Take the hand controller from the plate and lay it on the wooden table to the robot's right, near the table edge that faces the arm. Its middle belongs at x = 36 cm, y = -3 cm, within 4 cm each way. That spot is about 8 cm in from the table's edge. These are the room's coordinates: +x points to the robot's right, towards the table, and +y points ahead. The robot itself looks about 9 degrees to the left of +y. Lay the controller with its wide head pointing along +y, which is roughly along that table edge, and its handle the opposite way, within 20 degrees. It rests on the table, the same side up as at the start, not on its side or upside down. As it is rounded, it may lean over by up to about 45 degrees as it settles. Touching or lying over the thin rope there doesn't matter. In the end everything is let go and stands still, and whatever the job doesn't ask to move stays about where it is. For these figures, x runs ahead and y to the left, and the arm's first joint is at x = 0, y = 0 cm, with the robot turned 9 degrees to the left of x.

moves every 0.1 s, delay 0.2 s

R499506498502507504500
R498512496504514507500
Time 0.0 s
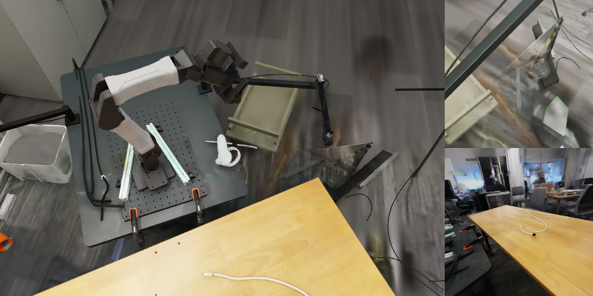C558 R508725441566568532543501410074

R496517495505521510500
R495523493505525513500
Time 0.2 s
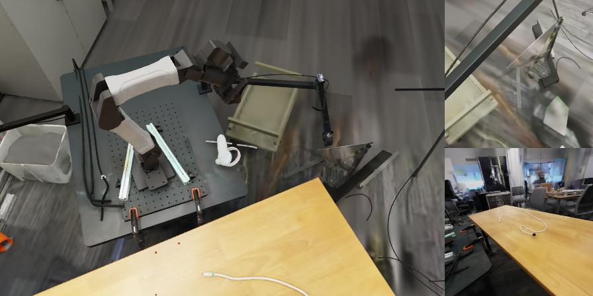C558 R508725441566568531540503408074

R493529492505526516500
R491534491505527518500
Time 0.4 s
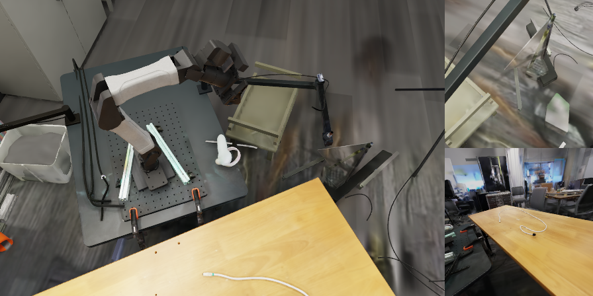C558 R509725440568568527530508405074

R489538490504527520500
R488538490504527520500
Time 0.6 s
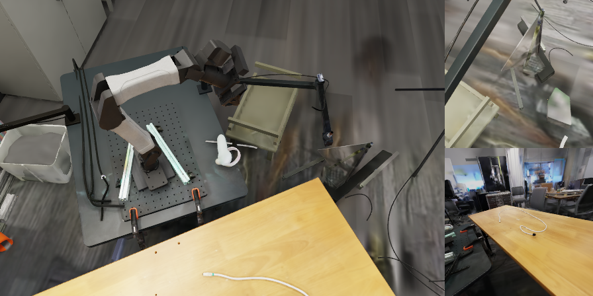C558 R509727440568570522519513403074

R487539490504527521500
R486538489504527521500
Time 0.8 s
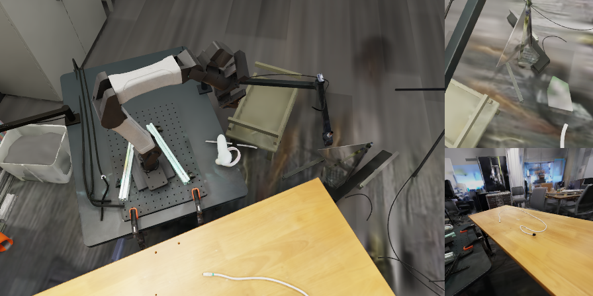C558 R508729439566573517506518402074

R486538488504528520500
R486536488503528520500
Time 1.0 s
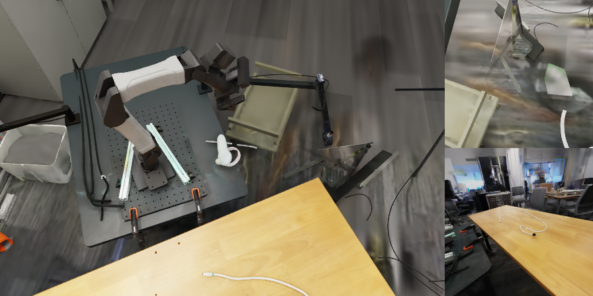C558 R507733439562577513493521403074

R486536487503528520500
R486537487503528520500
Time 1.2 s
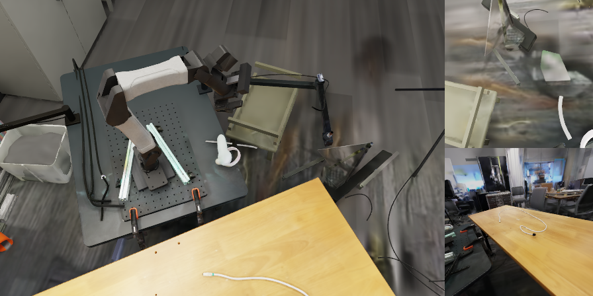C558 R506736439558581509481524405074

R486535487504528520500
R485534487504528520500
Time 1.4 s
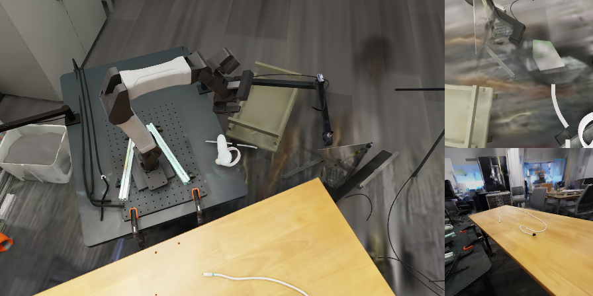C558 R506739438553585504467525409074

R484535487504528520500
R483535489504527520500
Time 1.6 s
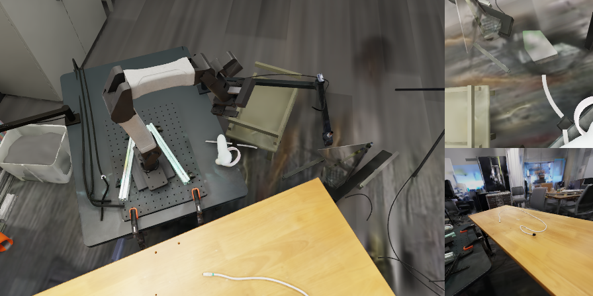C558 R505742436548587501455526415074

R482535490505527521500
R481536491505527521500
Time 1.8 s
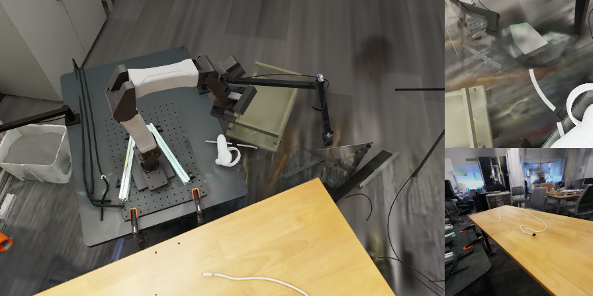C558 R505745435544590498443526422074

R479536492505527522500
R478536493506526522500
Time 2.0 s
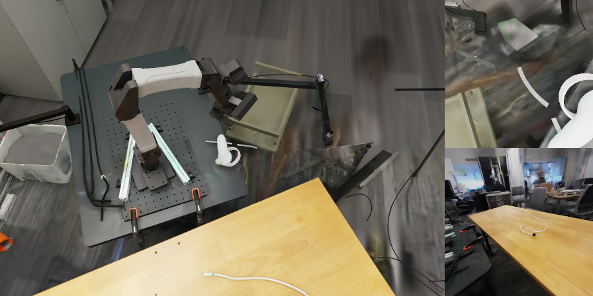C558 R505747434538592495432525431074

R477537494507526523500
R476537493507527523500
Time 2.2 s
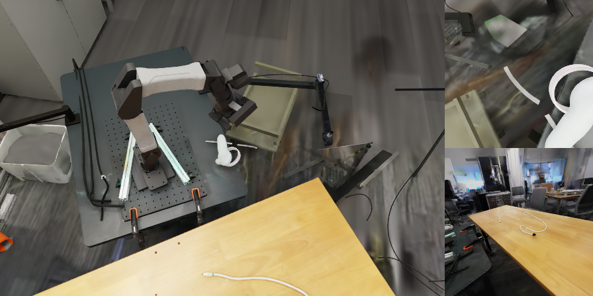C558 R504750433533594494423523441074

R478530496505520519500
R478528497505518518500
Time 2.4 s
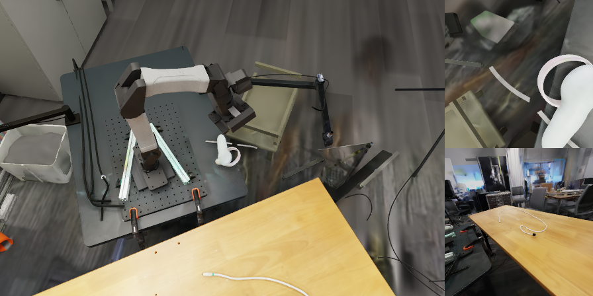C558 R504753432526597494415520452074

R479525498505517517500
R479527496504517518500
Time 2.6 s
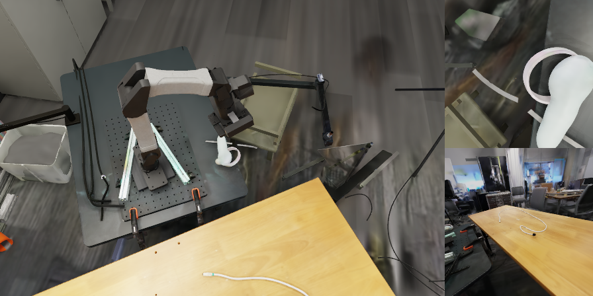C558 R503755432521598495410518459074

R479524497503512516500
R479523497503511516500
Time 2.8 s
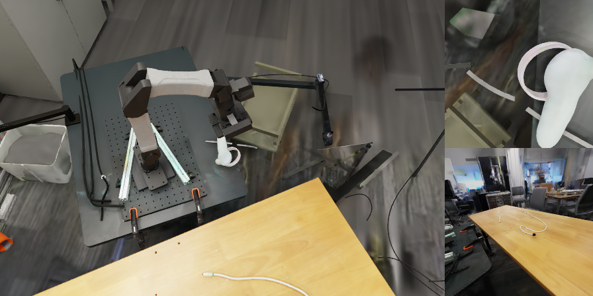C558 R502757432518598496407515467074

R479522497503512515500
R479524497503514516500
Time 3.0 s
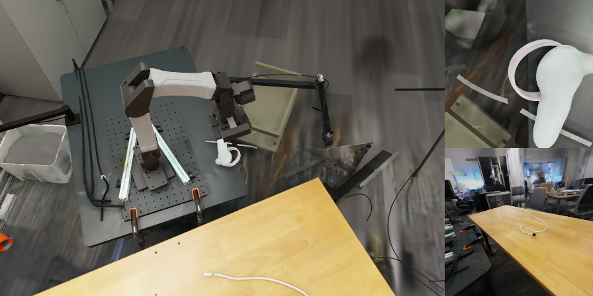C558 R502758432515599497405514471074

R479526497503514517500
R480522498503510515500
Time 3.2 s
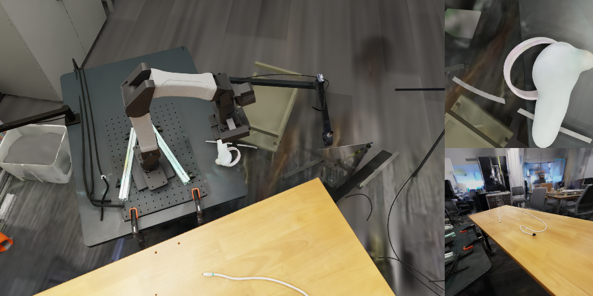C558 R502759431513599498403512477074

R480519498502507513500
R481516498501505512500
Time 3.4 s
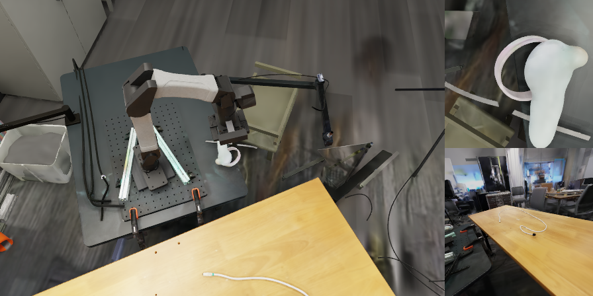C558 R501761431509600499402509482074

R481515499501503511500
R482514498500503511500
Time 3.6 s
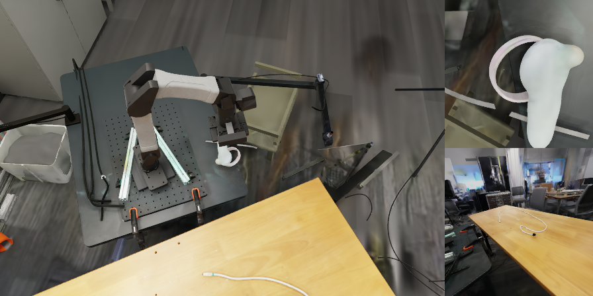C558 R501761431509600499402508484074

R482514498500502511500
R484513498500502509500
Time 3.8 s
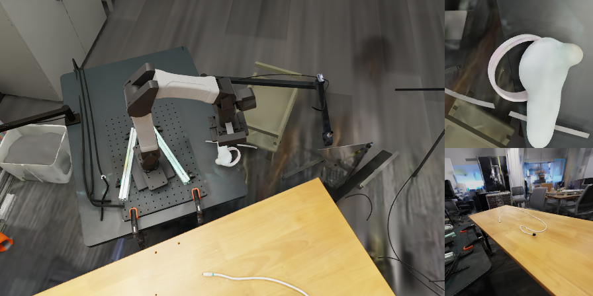C558 R501762431507600500402507484074

R489508499500501506500
R495503500
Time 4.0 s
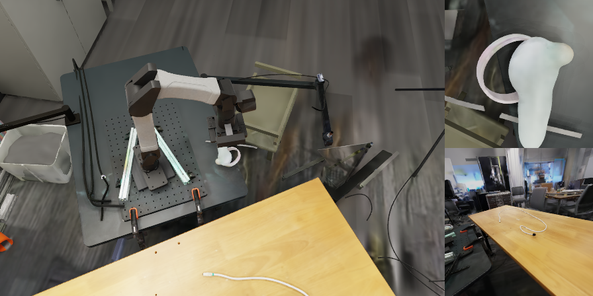C558 R498764431502600499401502485074

R500500500
hold
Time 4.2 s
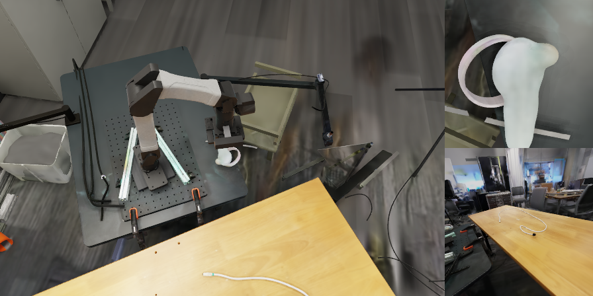C558 R496765431499600500401499486074

hold
hold
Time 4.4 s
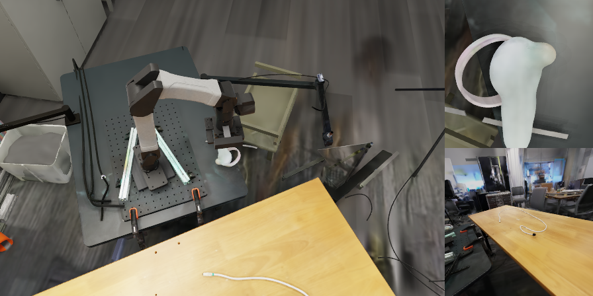C558 R496765431499600500401499486074

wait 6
R504514503
R506528506
R507536508
R507538507
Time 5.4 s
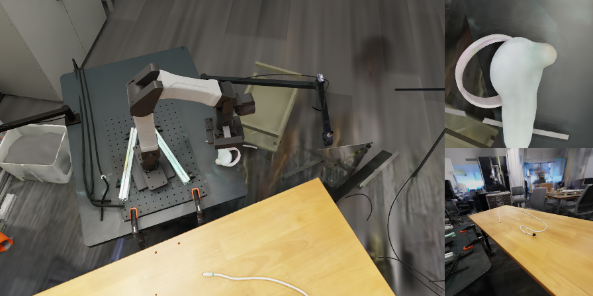C558 R496768431498600500401498486074

R509532507501501496500
R510526506501501494500
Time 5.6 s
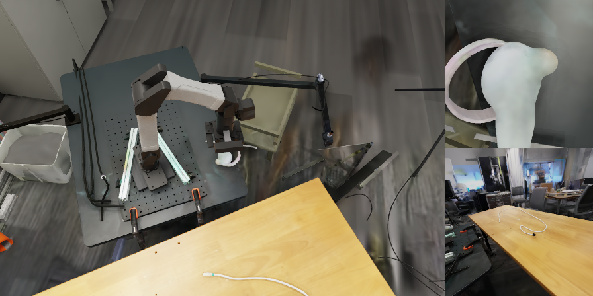C558 R495774431495600499401495487074

R510522506501500494500
R509518506501500495500
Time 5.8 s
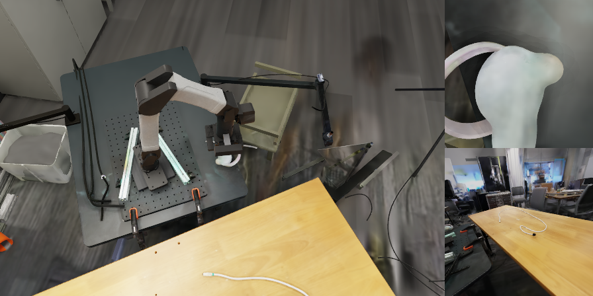C558 R495779431495600499401495487074

R508516505501500496500
R507511505501500496500
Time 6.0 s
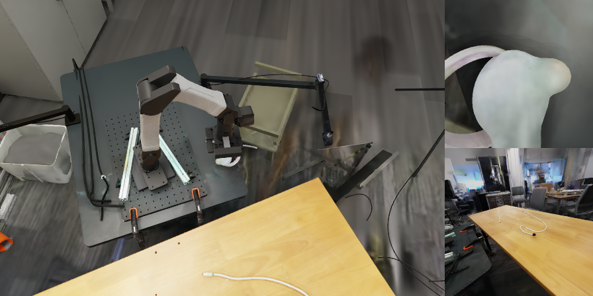C558 R496782431496600499401496487074

R505509504501499497500
R504509504501499497500
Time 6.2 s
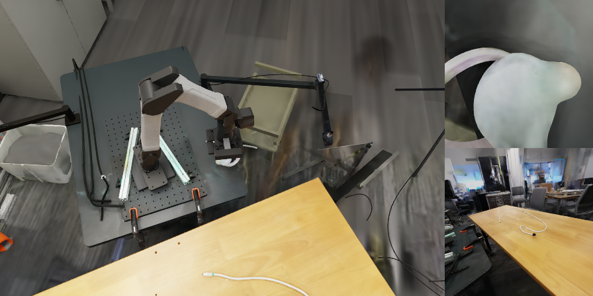C558 R496784431497600499401497488074

R503510504
R502509503
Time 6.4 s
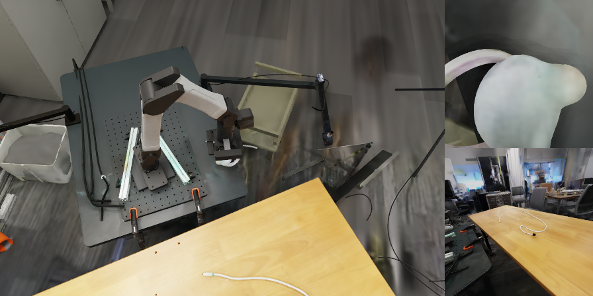C558 R497785431498600500401498488074

R502508503
R502508503
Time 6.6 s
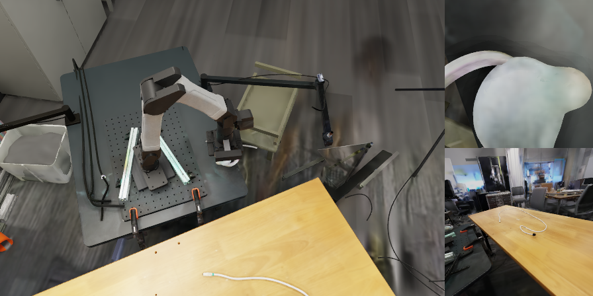C558 R496787431498600499401498488074

R502506503
R501505503
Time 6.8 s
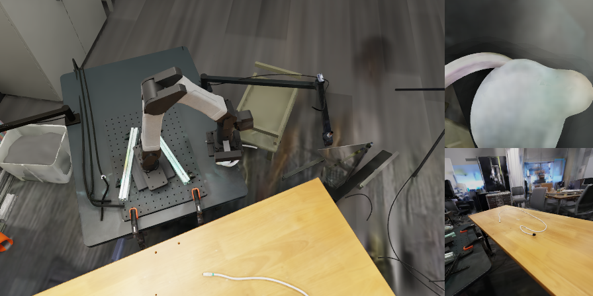C558 R496788431498600500401498488074

R502502503
R502502503
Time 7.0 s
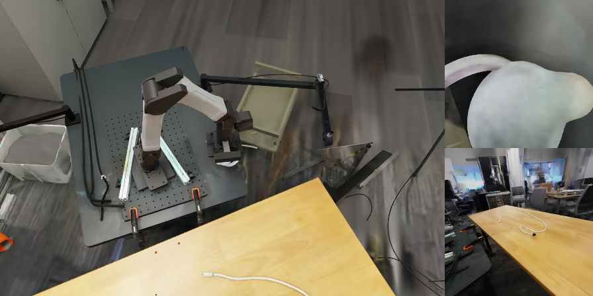C558 R496788431498600500401498488074

R502502503
R501502503
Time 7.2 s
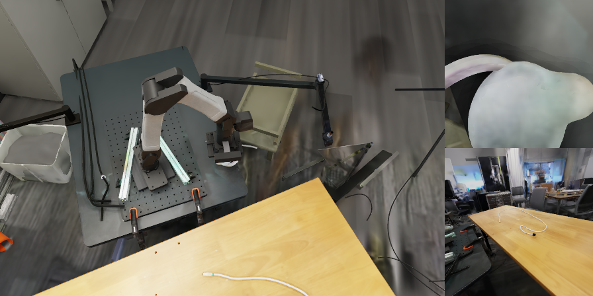C558 R496788431498600500401498488074

R501501503
R500501503
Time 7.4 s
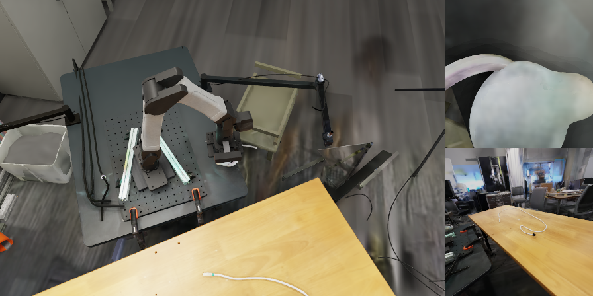C558 R497789431499600500401499488074

R500500502
hold
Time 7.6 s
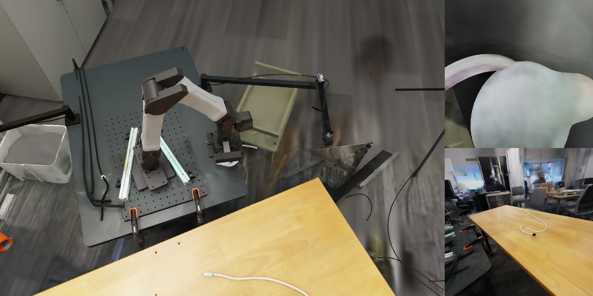C558 R497789431499600500401499487074

hold
hold
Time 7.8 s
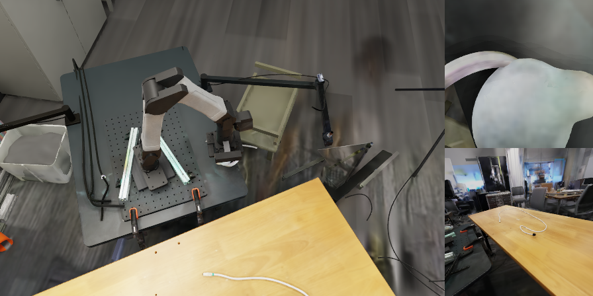C558 R497789432500600500401500487074

R500500500500500500460
R500500500500500500460
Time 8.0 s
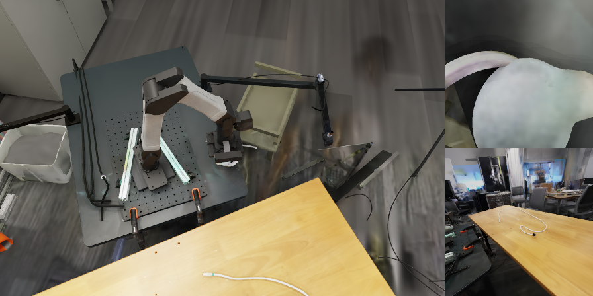C558 R497789432500600500401500487074

R500500500500500500460
R500500500500500500462
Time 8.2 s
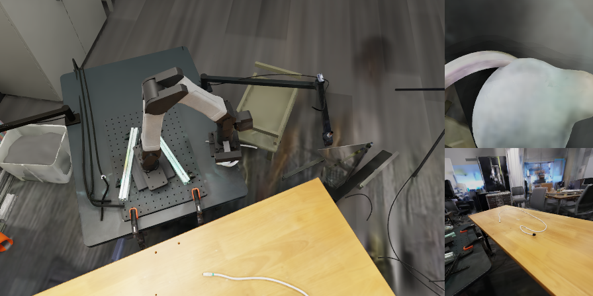C558 R497789432500600500401500487038

R500500500500500500467
R500500500500500500467
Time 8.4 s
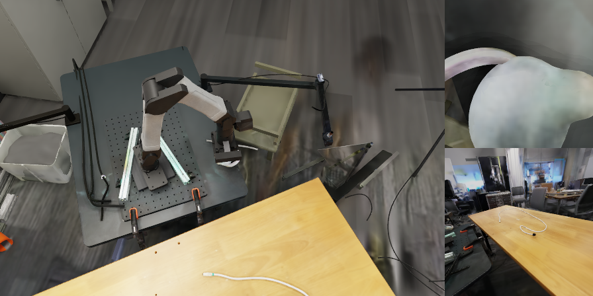C558 R497789432500600500401500487034

R500500500500500500467
R500485500
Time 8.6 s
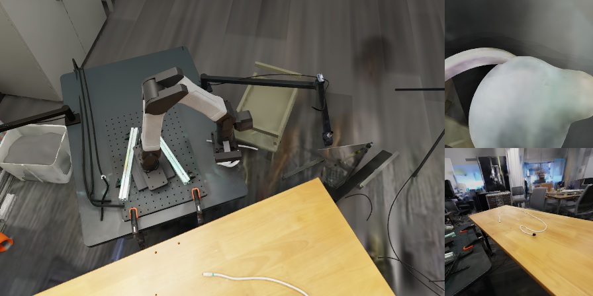C558 R497789432500600500401500487034

R500470500
R500448500
R502427501
R505436501500500497490
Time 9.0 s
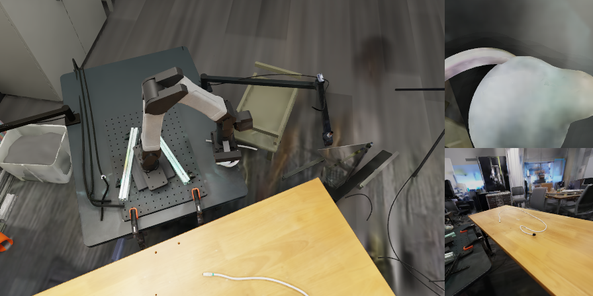C558 R495786431496600499401496487034

R501457500
R492481498
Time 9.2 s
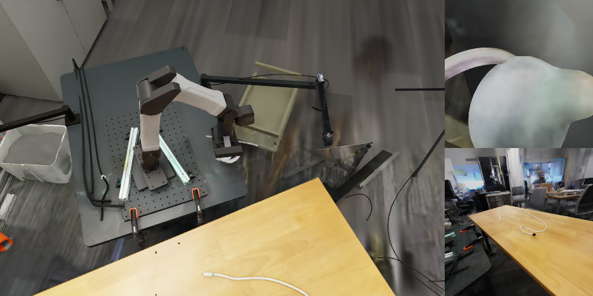C558 R499775432501600501401501487034

R489490497499500503490
R494490498
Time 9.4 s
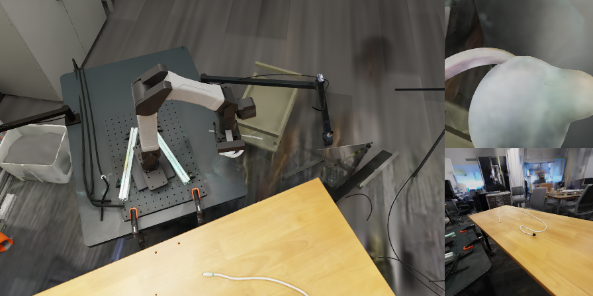C558 R498773432501600500401501487034

R498490498
R499490499
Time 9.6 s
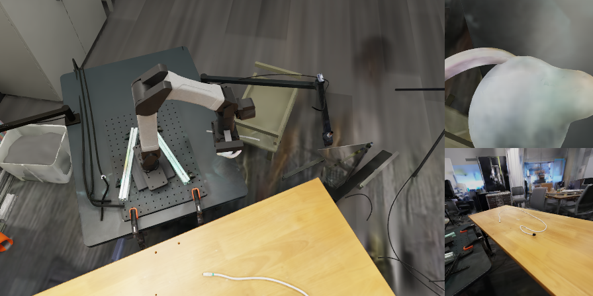C558 R497773432498600500401498487034

R502490500
R504491500
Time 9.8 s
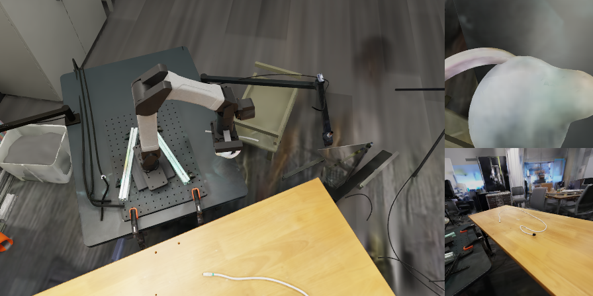C558 R496772432497600500401497487034

R505495500
R504497500
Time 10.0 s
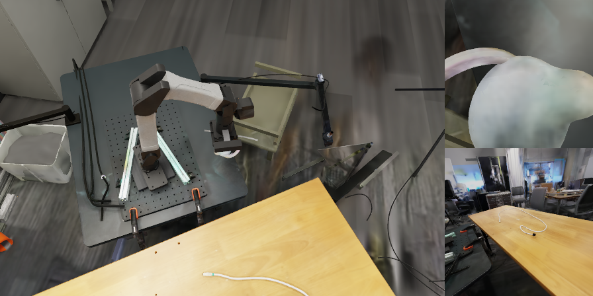C558 R496771432498600500401498487034

R503499500
R503499500
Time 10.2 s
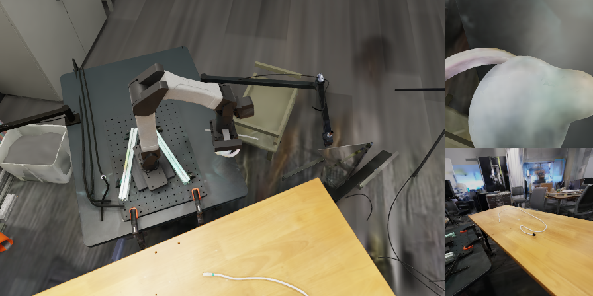C558 R496770432499600500401499487034

R502499500
R502500500
hold
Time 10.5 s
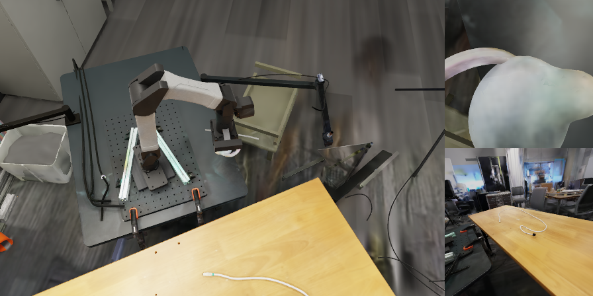C558 R496770432499600500401499487034

hold
R500496485499495500490
R499492471499490500490
R498488459499486500490
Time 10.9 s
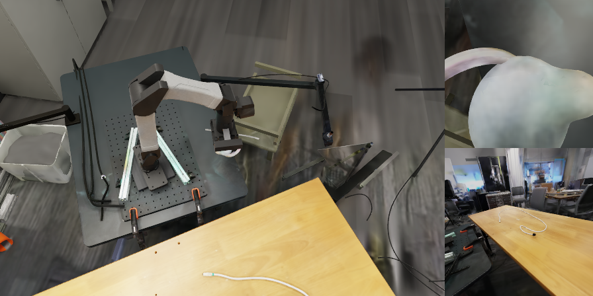C558 R496770432499600500401499486034

R496490467499487501490
R491492468498483502490
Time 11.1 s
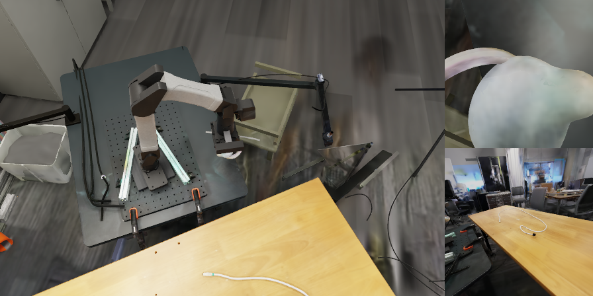C558 R498768425500600500401500484034

R488493466498480503490
R487492458498479503490
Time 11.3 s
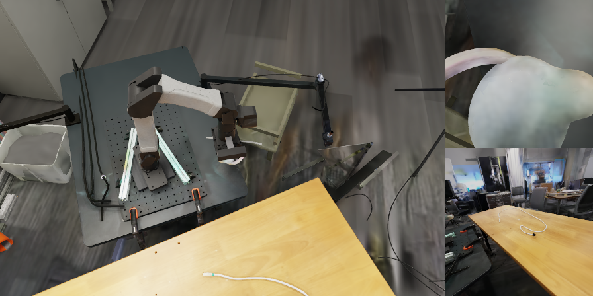C558 R498767421501600500402501479034

R489493465498483502490
R488494466498482502490
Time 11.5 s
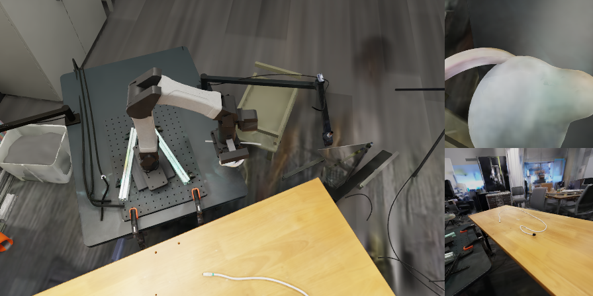C558 R497765414500600500404500472034

R486496465498480502490
R485495458498478503490
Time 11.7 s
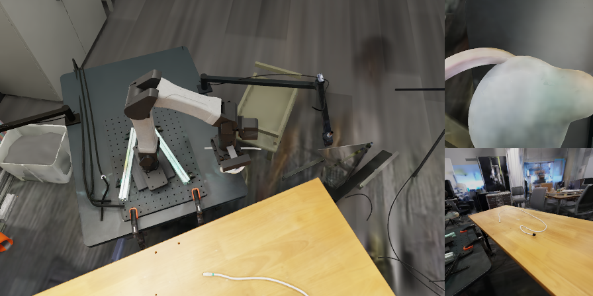C558 R496764409500600500406500466034

R488496466499483502490
R487498466498481502490
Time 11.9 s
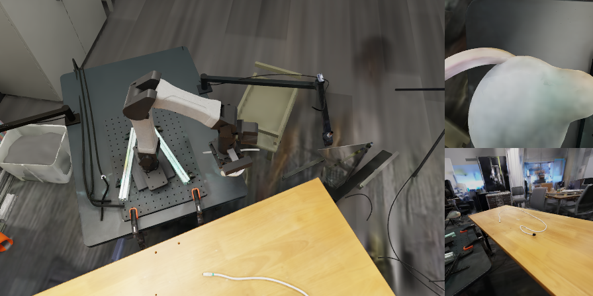C558 R494764403500600500409500459034

R485500464498480503490
R483501458498478503490
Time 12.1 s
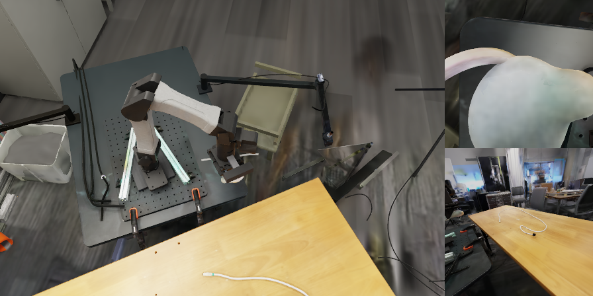C558 R494763398500600500412500453034

R486501465498483503490
R485502465498482503490
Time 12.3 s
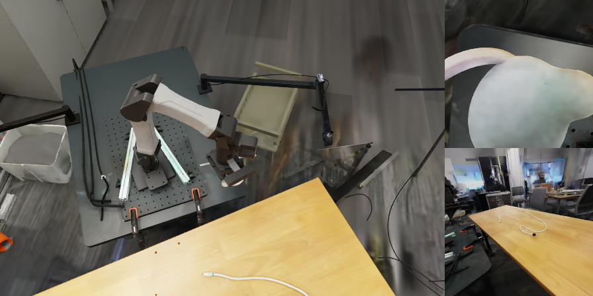C558 R492762392500600500415500447034

R484503463498480504490
R482504458498479504490
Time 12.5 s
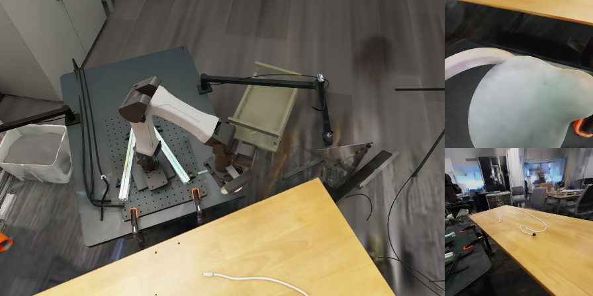C558 R490762387501600499419500442034

R485505466498483504490
R484507466499481505490
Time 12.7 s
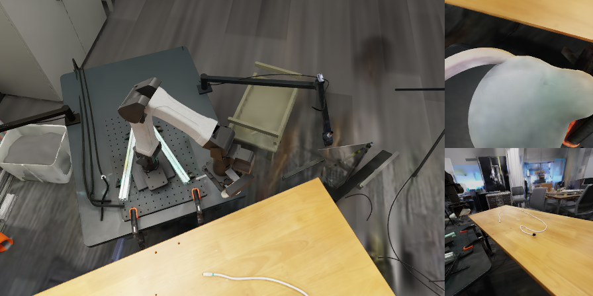C558 R488761381502600498423500436034

R482508464499480506490
R481508457499479505490
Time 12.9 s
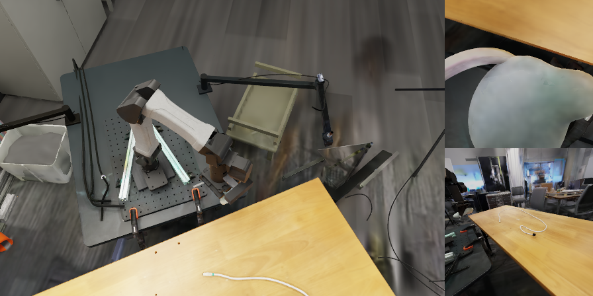C558 R486761376502600497428499431034

R483508466499483505490
R483508466499482505490
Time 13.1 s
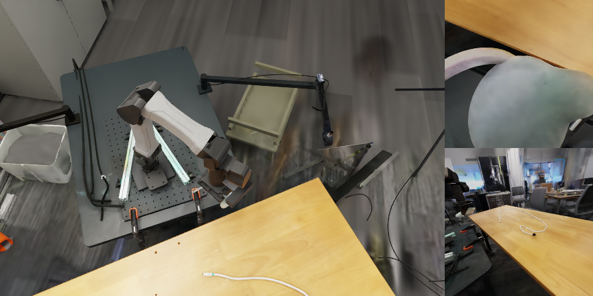C558 R484761370502600497433499426034

R482509464499480505490
R480509458499479505490
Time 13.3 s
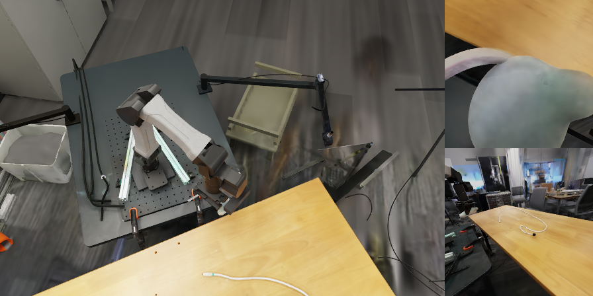C558 R481761366501600496438498422034

R483509465500483505490
R483509465500482504490
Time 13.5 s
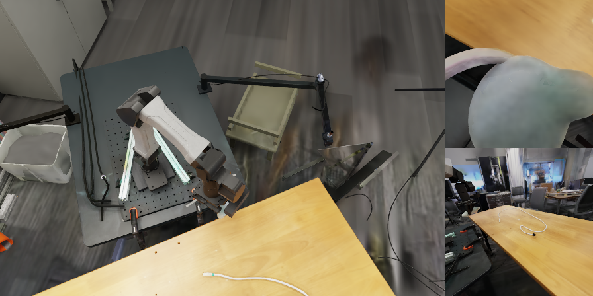C558 R479761360501600496444497417034

R482509463499481504490
R479509459499479504490
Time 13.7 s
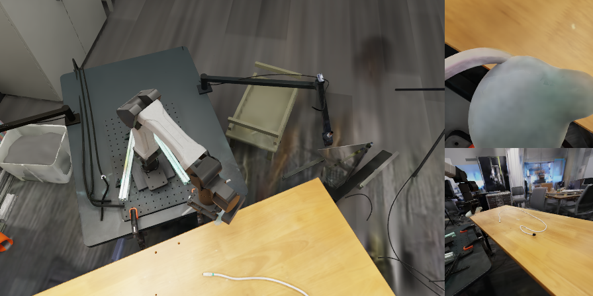C558 R476761355500600496449497414034

R483509466500483504490
R483509465500482503490
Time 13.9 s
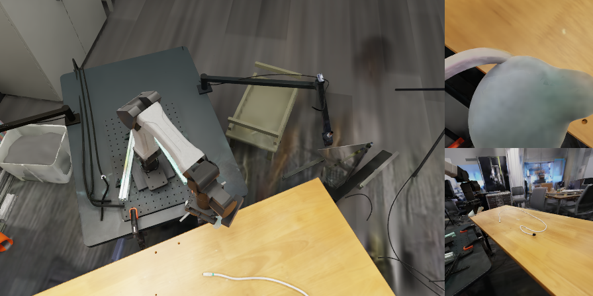C558 R473761350500600496456496410034

R481509463499481503490
R478510459499479503490
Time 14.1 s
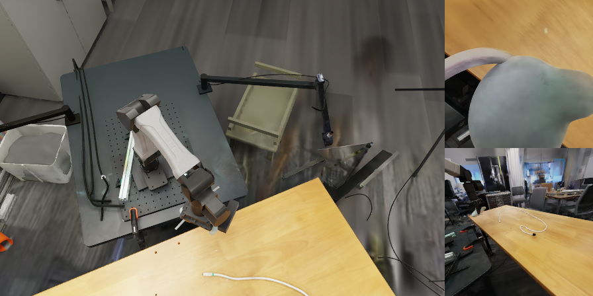C558 R470761345500600495462496408034

R483510467500483503490
R482511467500482503490
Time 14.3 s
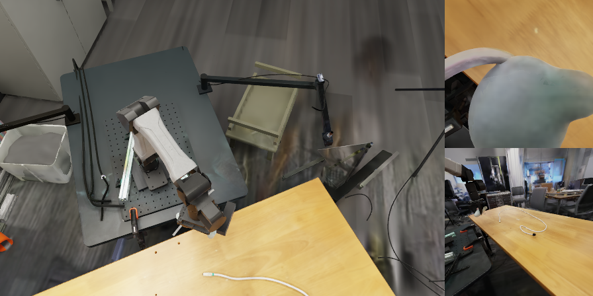C558 R466760340500600495468495405034

R479511465500481503490
R475512461500479502490
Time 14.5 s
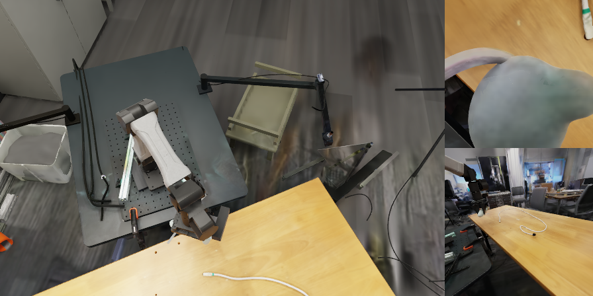C558 R463761336500600495475495403034

R480512467500484502490
R481516468500482502490
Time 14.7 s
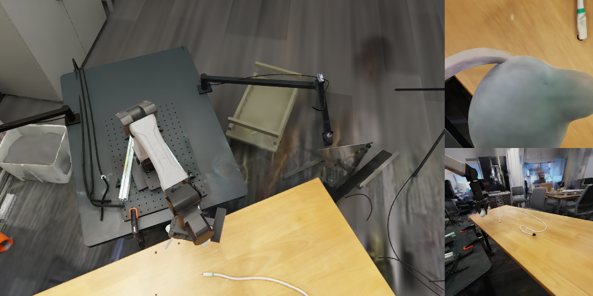C558 R459761331499600494482494402034

R480519467500481502490
R476522463500479502490
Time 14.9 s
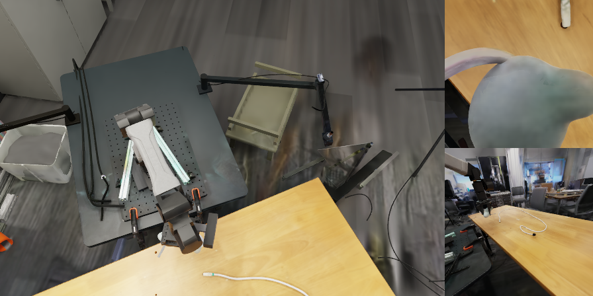C558 R455761327499600494488494401034

R481520469500484501490
R484525470499483501490
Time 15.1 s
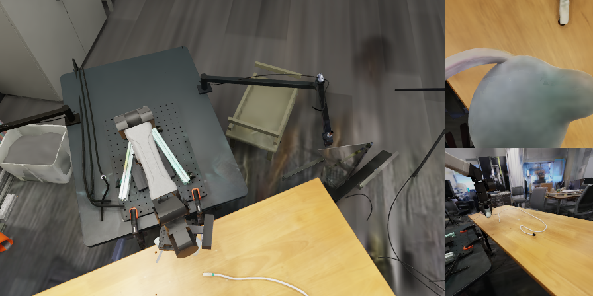C558 R451763323499600494496494400034

R486532471499481500490
R484540468499479500490
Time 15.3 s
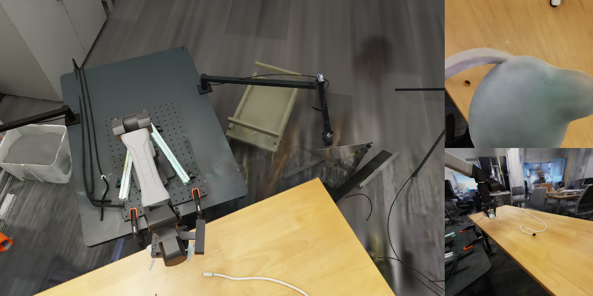C558 R447764319499600493501493400034

R486537476501484500490
R490541485502488501490
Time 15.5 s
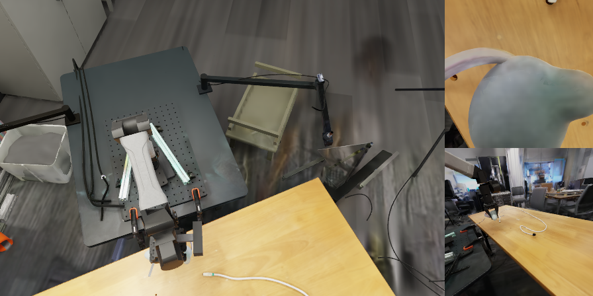C558 R445767314500600491510491401034

R495543492503491500490
R497545495503494500490
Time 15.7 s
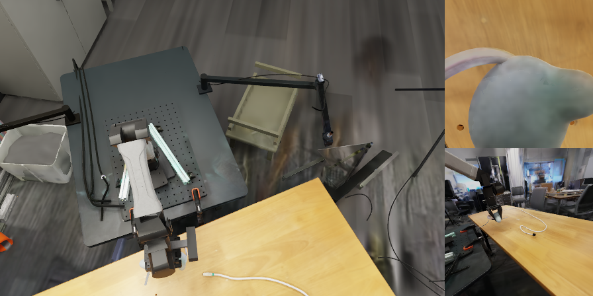C558 R442770311499600490514491401034

R497544497503496500490
R497534498503497500490
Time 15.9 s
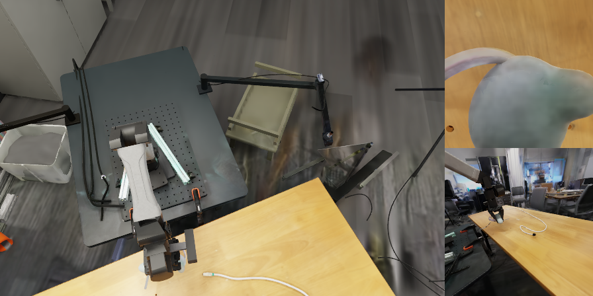C558 R442774310500600491517491402034

R498530499503497500490
R498529501503498499490
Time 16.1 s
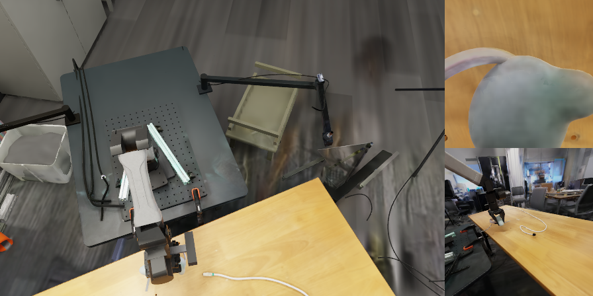C558 R442778309499600491518491402034

R498531502503498500490
R498532505504498500490
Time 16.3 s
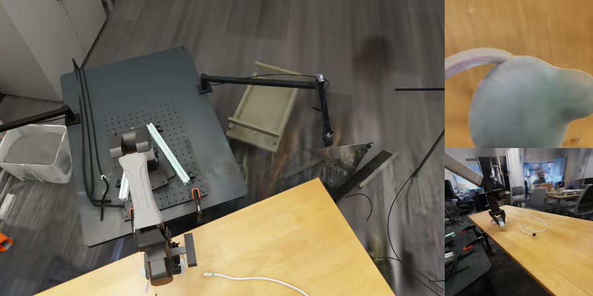C558 R442778308500599490519490402034

R498531506504498500490
R498530506504498500490
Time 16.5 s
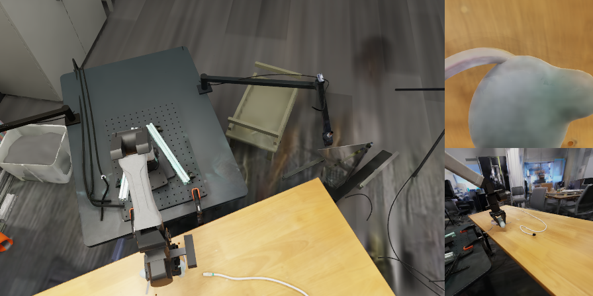C558 R442780308500599490518490402034

R498529506504498500490
R498529506504499500490
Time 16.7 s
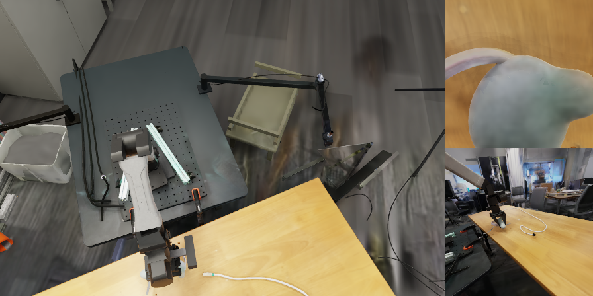C558 R442782308500599490519490402034

R498527507504499500490
R498524507504499500490
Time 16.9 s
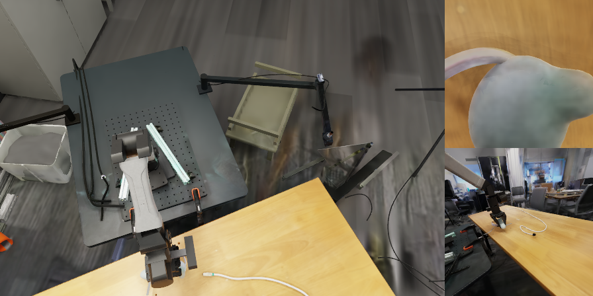C558 R442783307500599489519489402034

R498522508505499500490
R498522508505499500490
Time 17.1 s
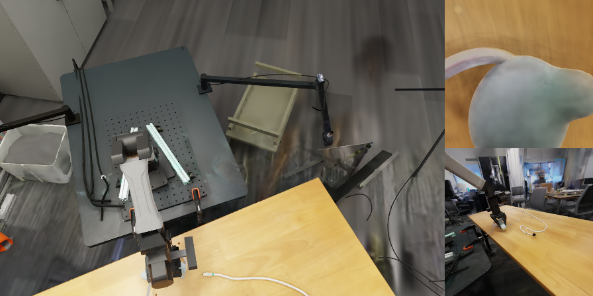C558 R442783307500599489519489402034

R498522508505499500490
R498521508505499500490
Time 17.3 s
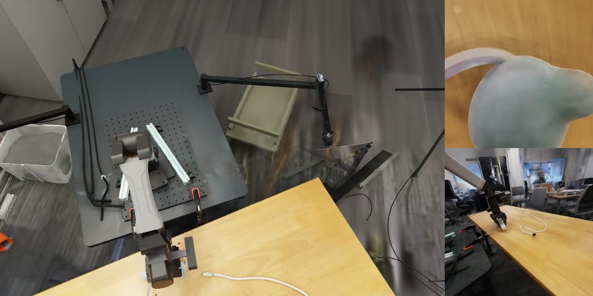C558 R442783307500599489519489402034

R498518508504499500490
R498511506503499500490
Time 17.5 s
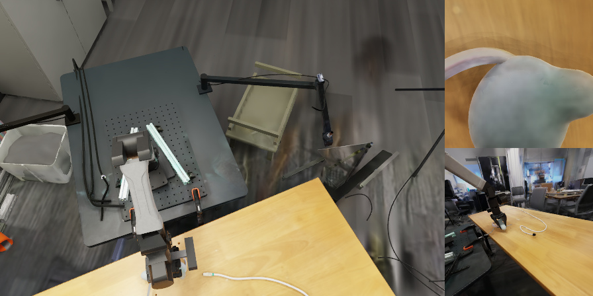C558 R442786308500600491519491402034

R500504501
R500503501
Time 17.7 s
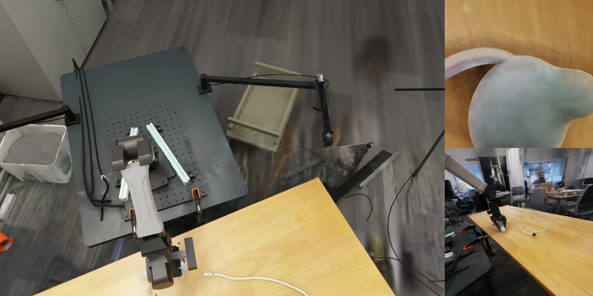C558 R441788309500600493519493402034

R500503501
R500503501
R500503501
R500503501
R500503501
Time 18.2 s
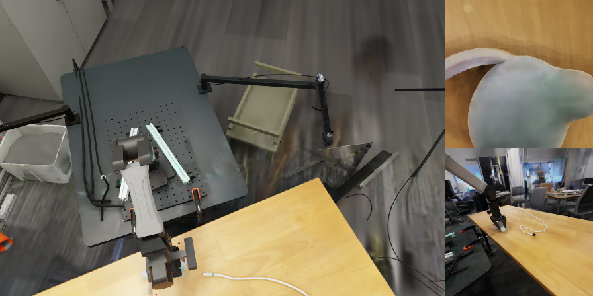C558 R441788309500600493520493402034

R500503501
R500503501
R500503501
R500502501
R500503501500500500540
R500503501500500500540
R500502501500500500539
R500498501501500501517
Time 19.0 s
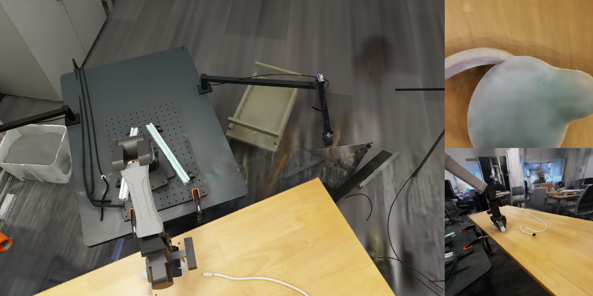C558 R441789309501600492520492402056

R497501510504501501500
R497501510504501501500
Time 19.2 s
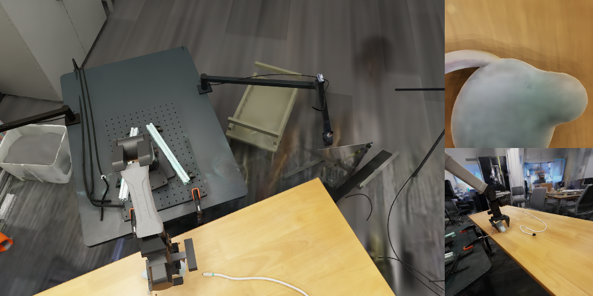C558 R442789307501599489521489403075

R498501509504501501500
R498500509504501501500
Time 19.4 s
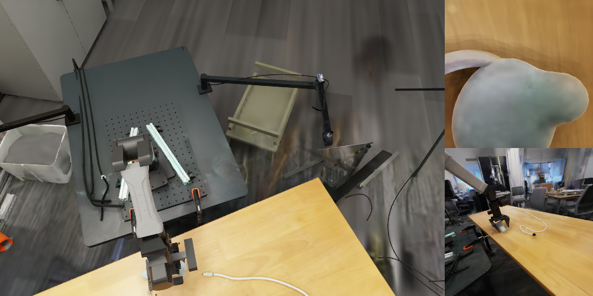C558 R442789307501599489521489403073

R498500509504501501500
R498493509503501501500
R498486511503501501500
R498473508
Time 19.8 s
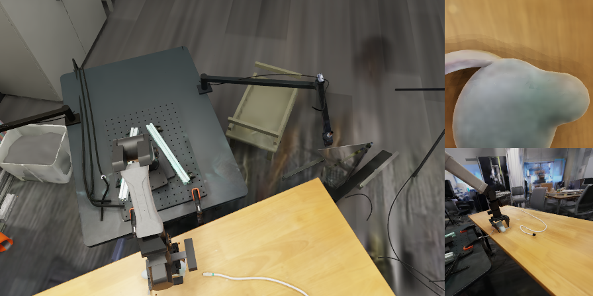C558 R442789308501600491521491403073

R501459497
R503439488494501499500
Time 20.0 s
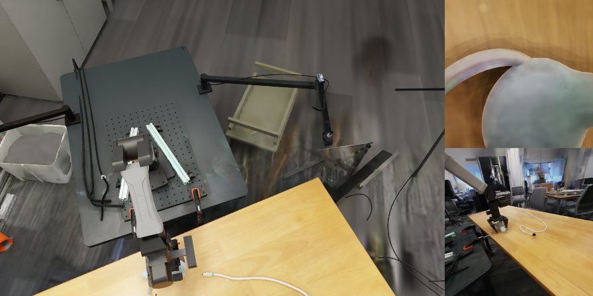C558 R440789313499600499521499402073

R504421481490501498500
R505431477488501497500
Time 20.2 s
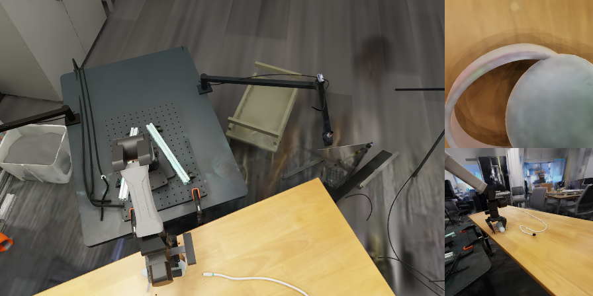C558 R440786316498600504521504402073

R504450482489501498500
R503471489492501498500
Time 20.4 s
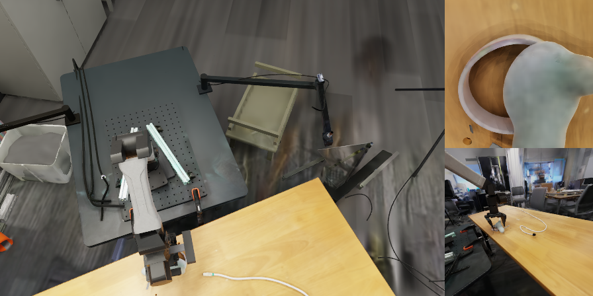C558 R440776313499600500521500402073

R502481490493501499500
R503481486492501498500
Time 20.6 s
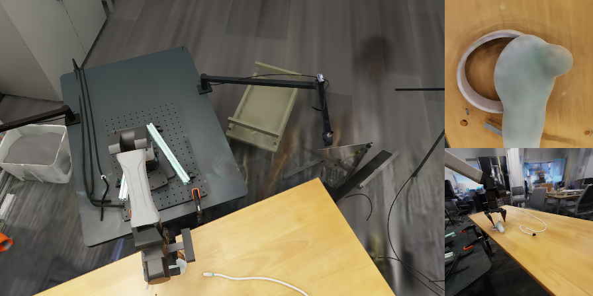C558 R440774313499600501521501402073

R504481484491501498500
R504481484491501498500
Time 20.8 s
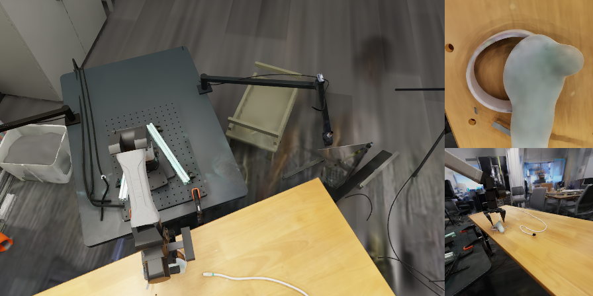C558 R440774314499600501521502402073

R503483485491501498500
R503487489493500499500
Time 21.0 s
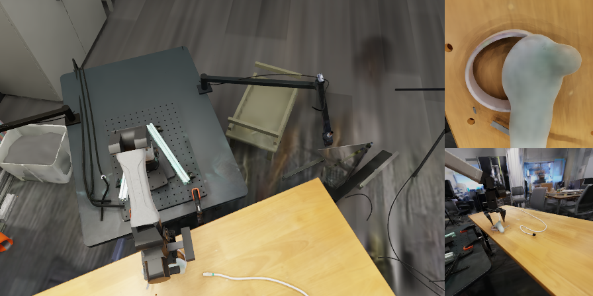C558 R440772313499600499521500402073

R502495492496500499500
R501500494
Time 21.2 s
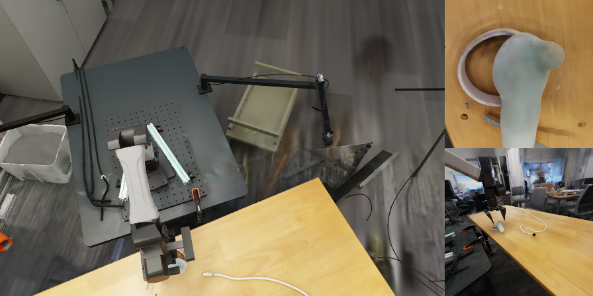C558 R441769311500600495520496402073

R501502496
R500503498
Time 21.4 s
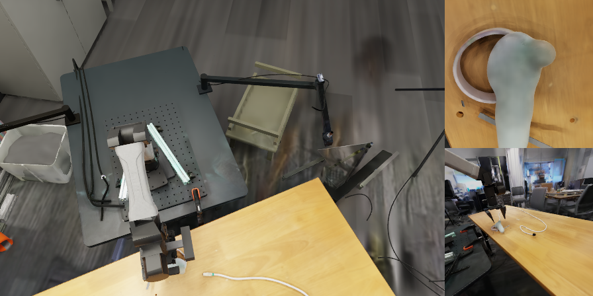C558 R441768310500600494520494402073

R500503499
R500503500
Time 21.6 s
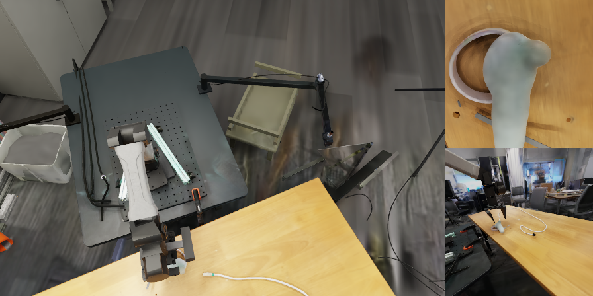C558 R441768310500600493520493402073

R500503501
R500503501
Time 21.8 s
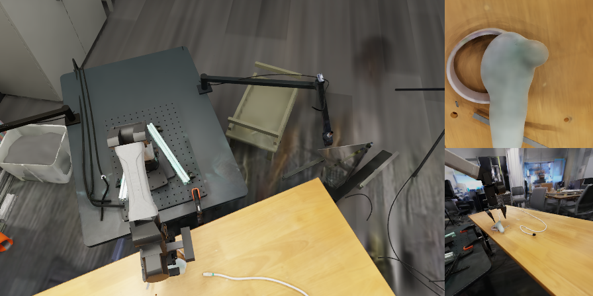C558 R441768310501600493520493402073

R499503501
R499503501
R499503501
R500503501
R500503501
R500502501
R500503501
R500503501
R500502501
hold
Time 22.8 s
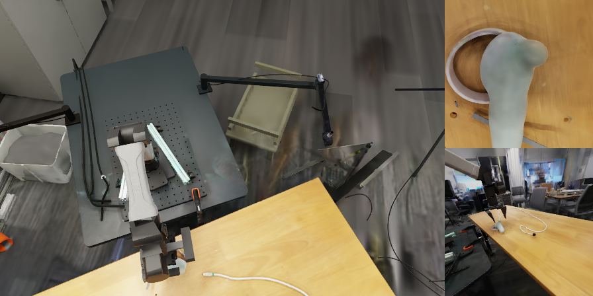C558 R441768310501600493520493402073

hold
hold
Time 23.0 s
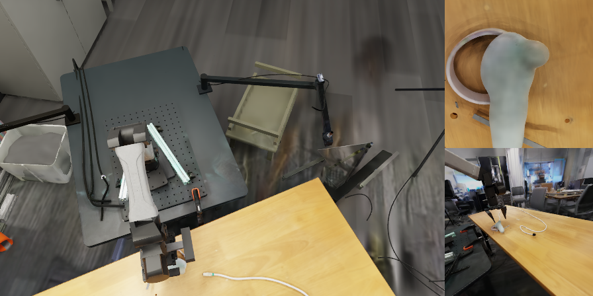C558 R441769310500600493520493402073

hold
hold
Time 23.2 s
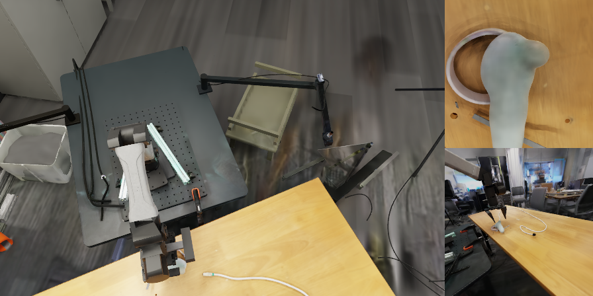C558 R441769310500600493520493402073

hold
hold
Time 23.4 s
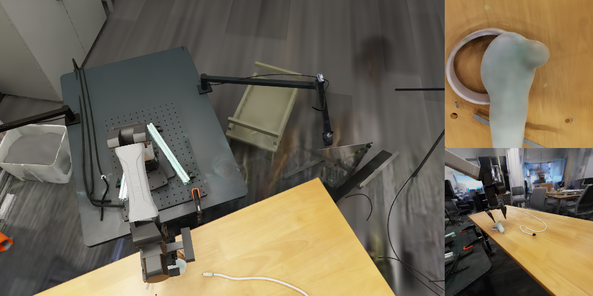C558 R441769310500600493520493402073

done
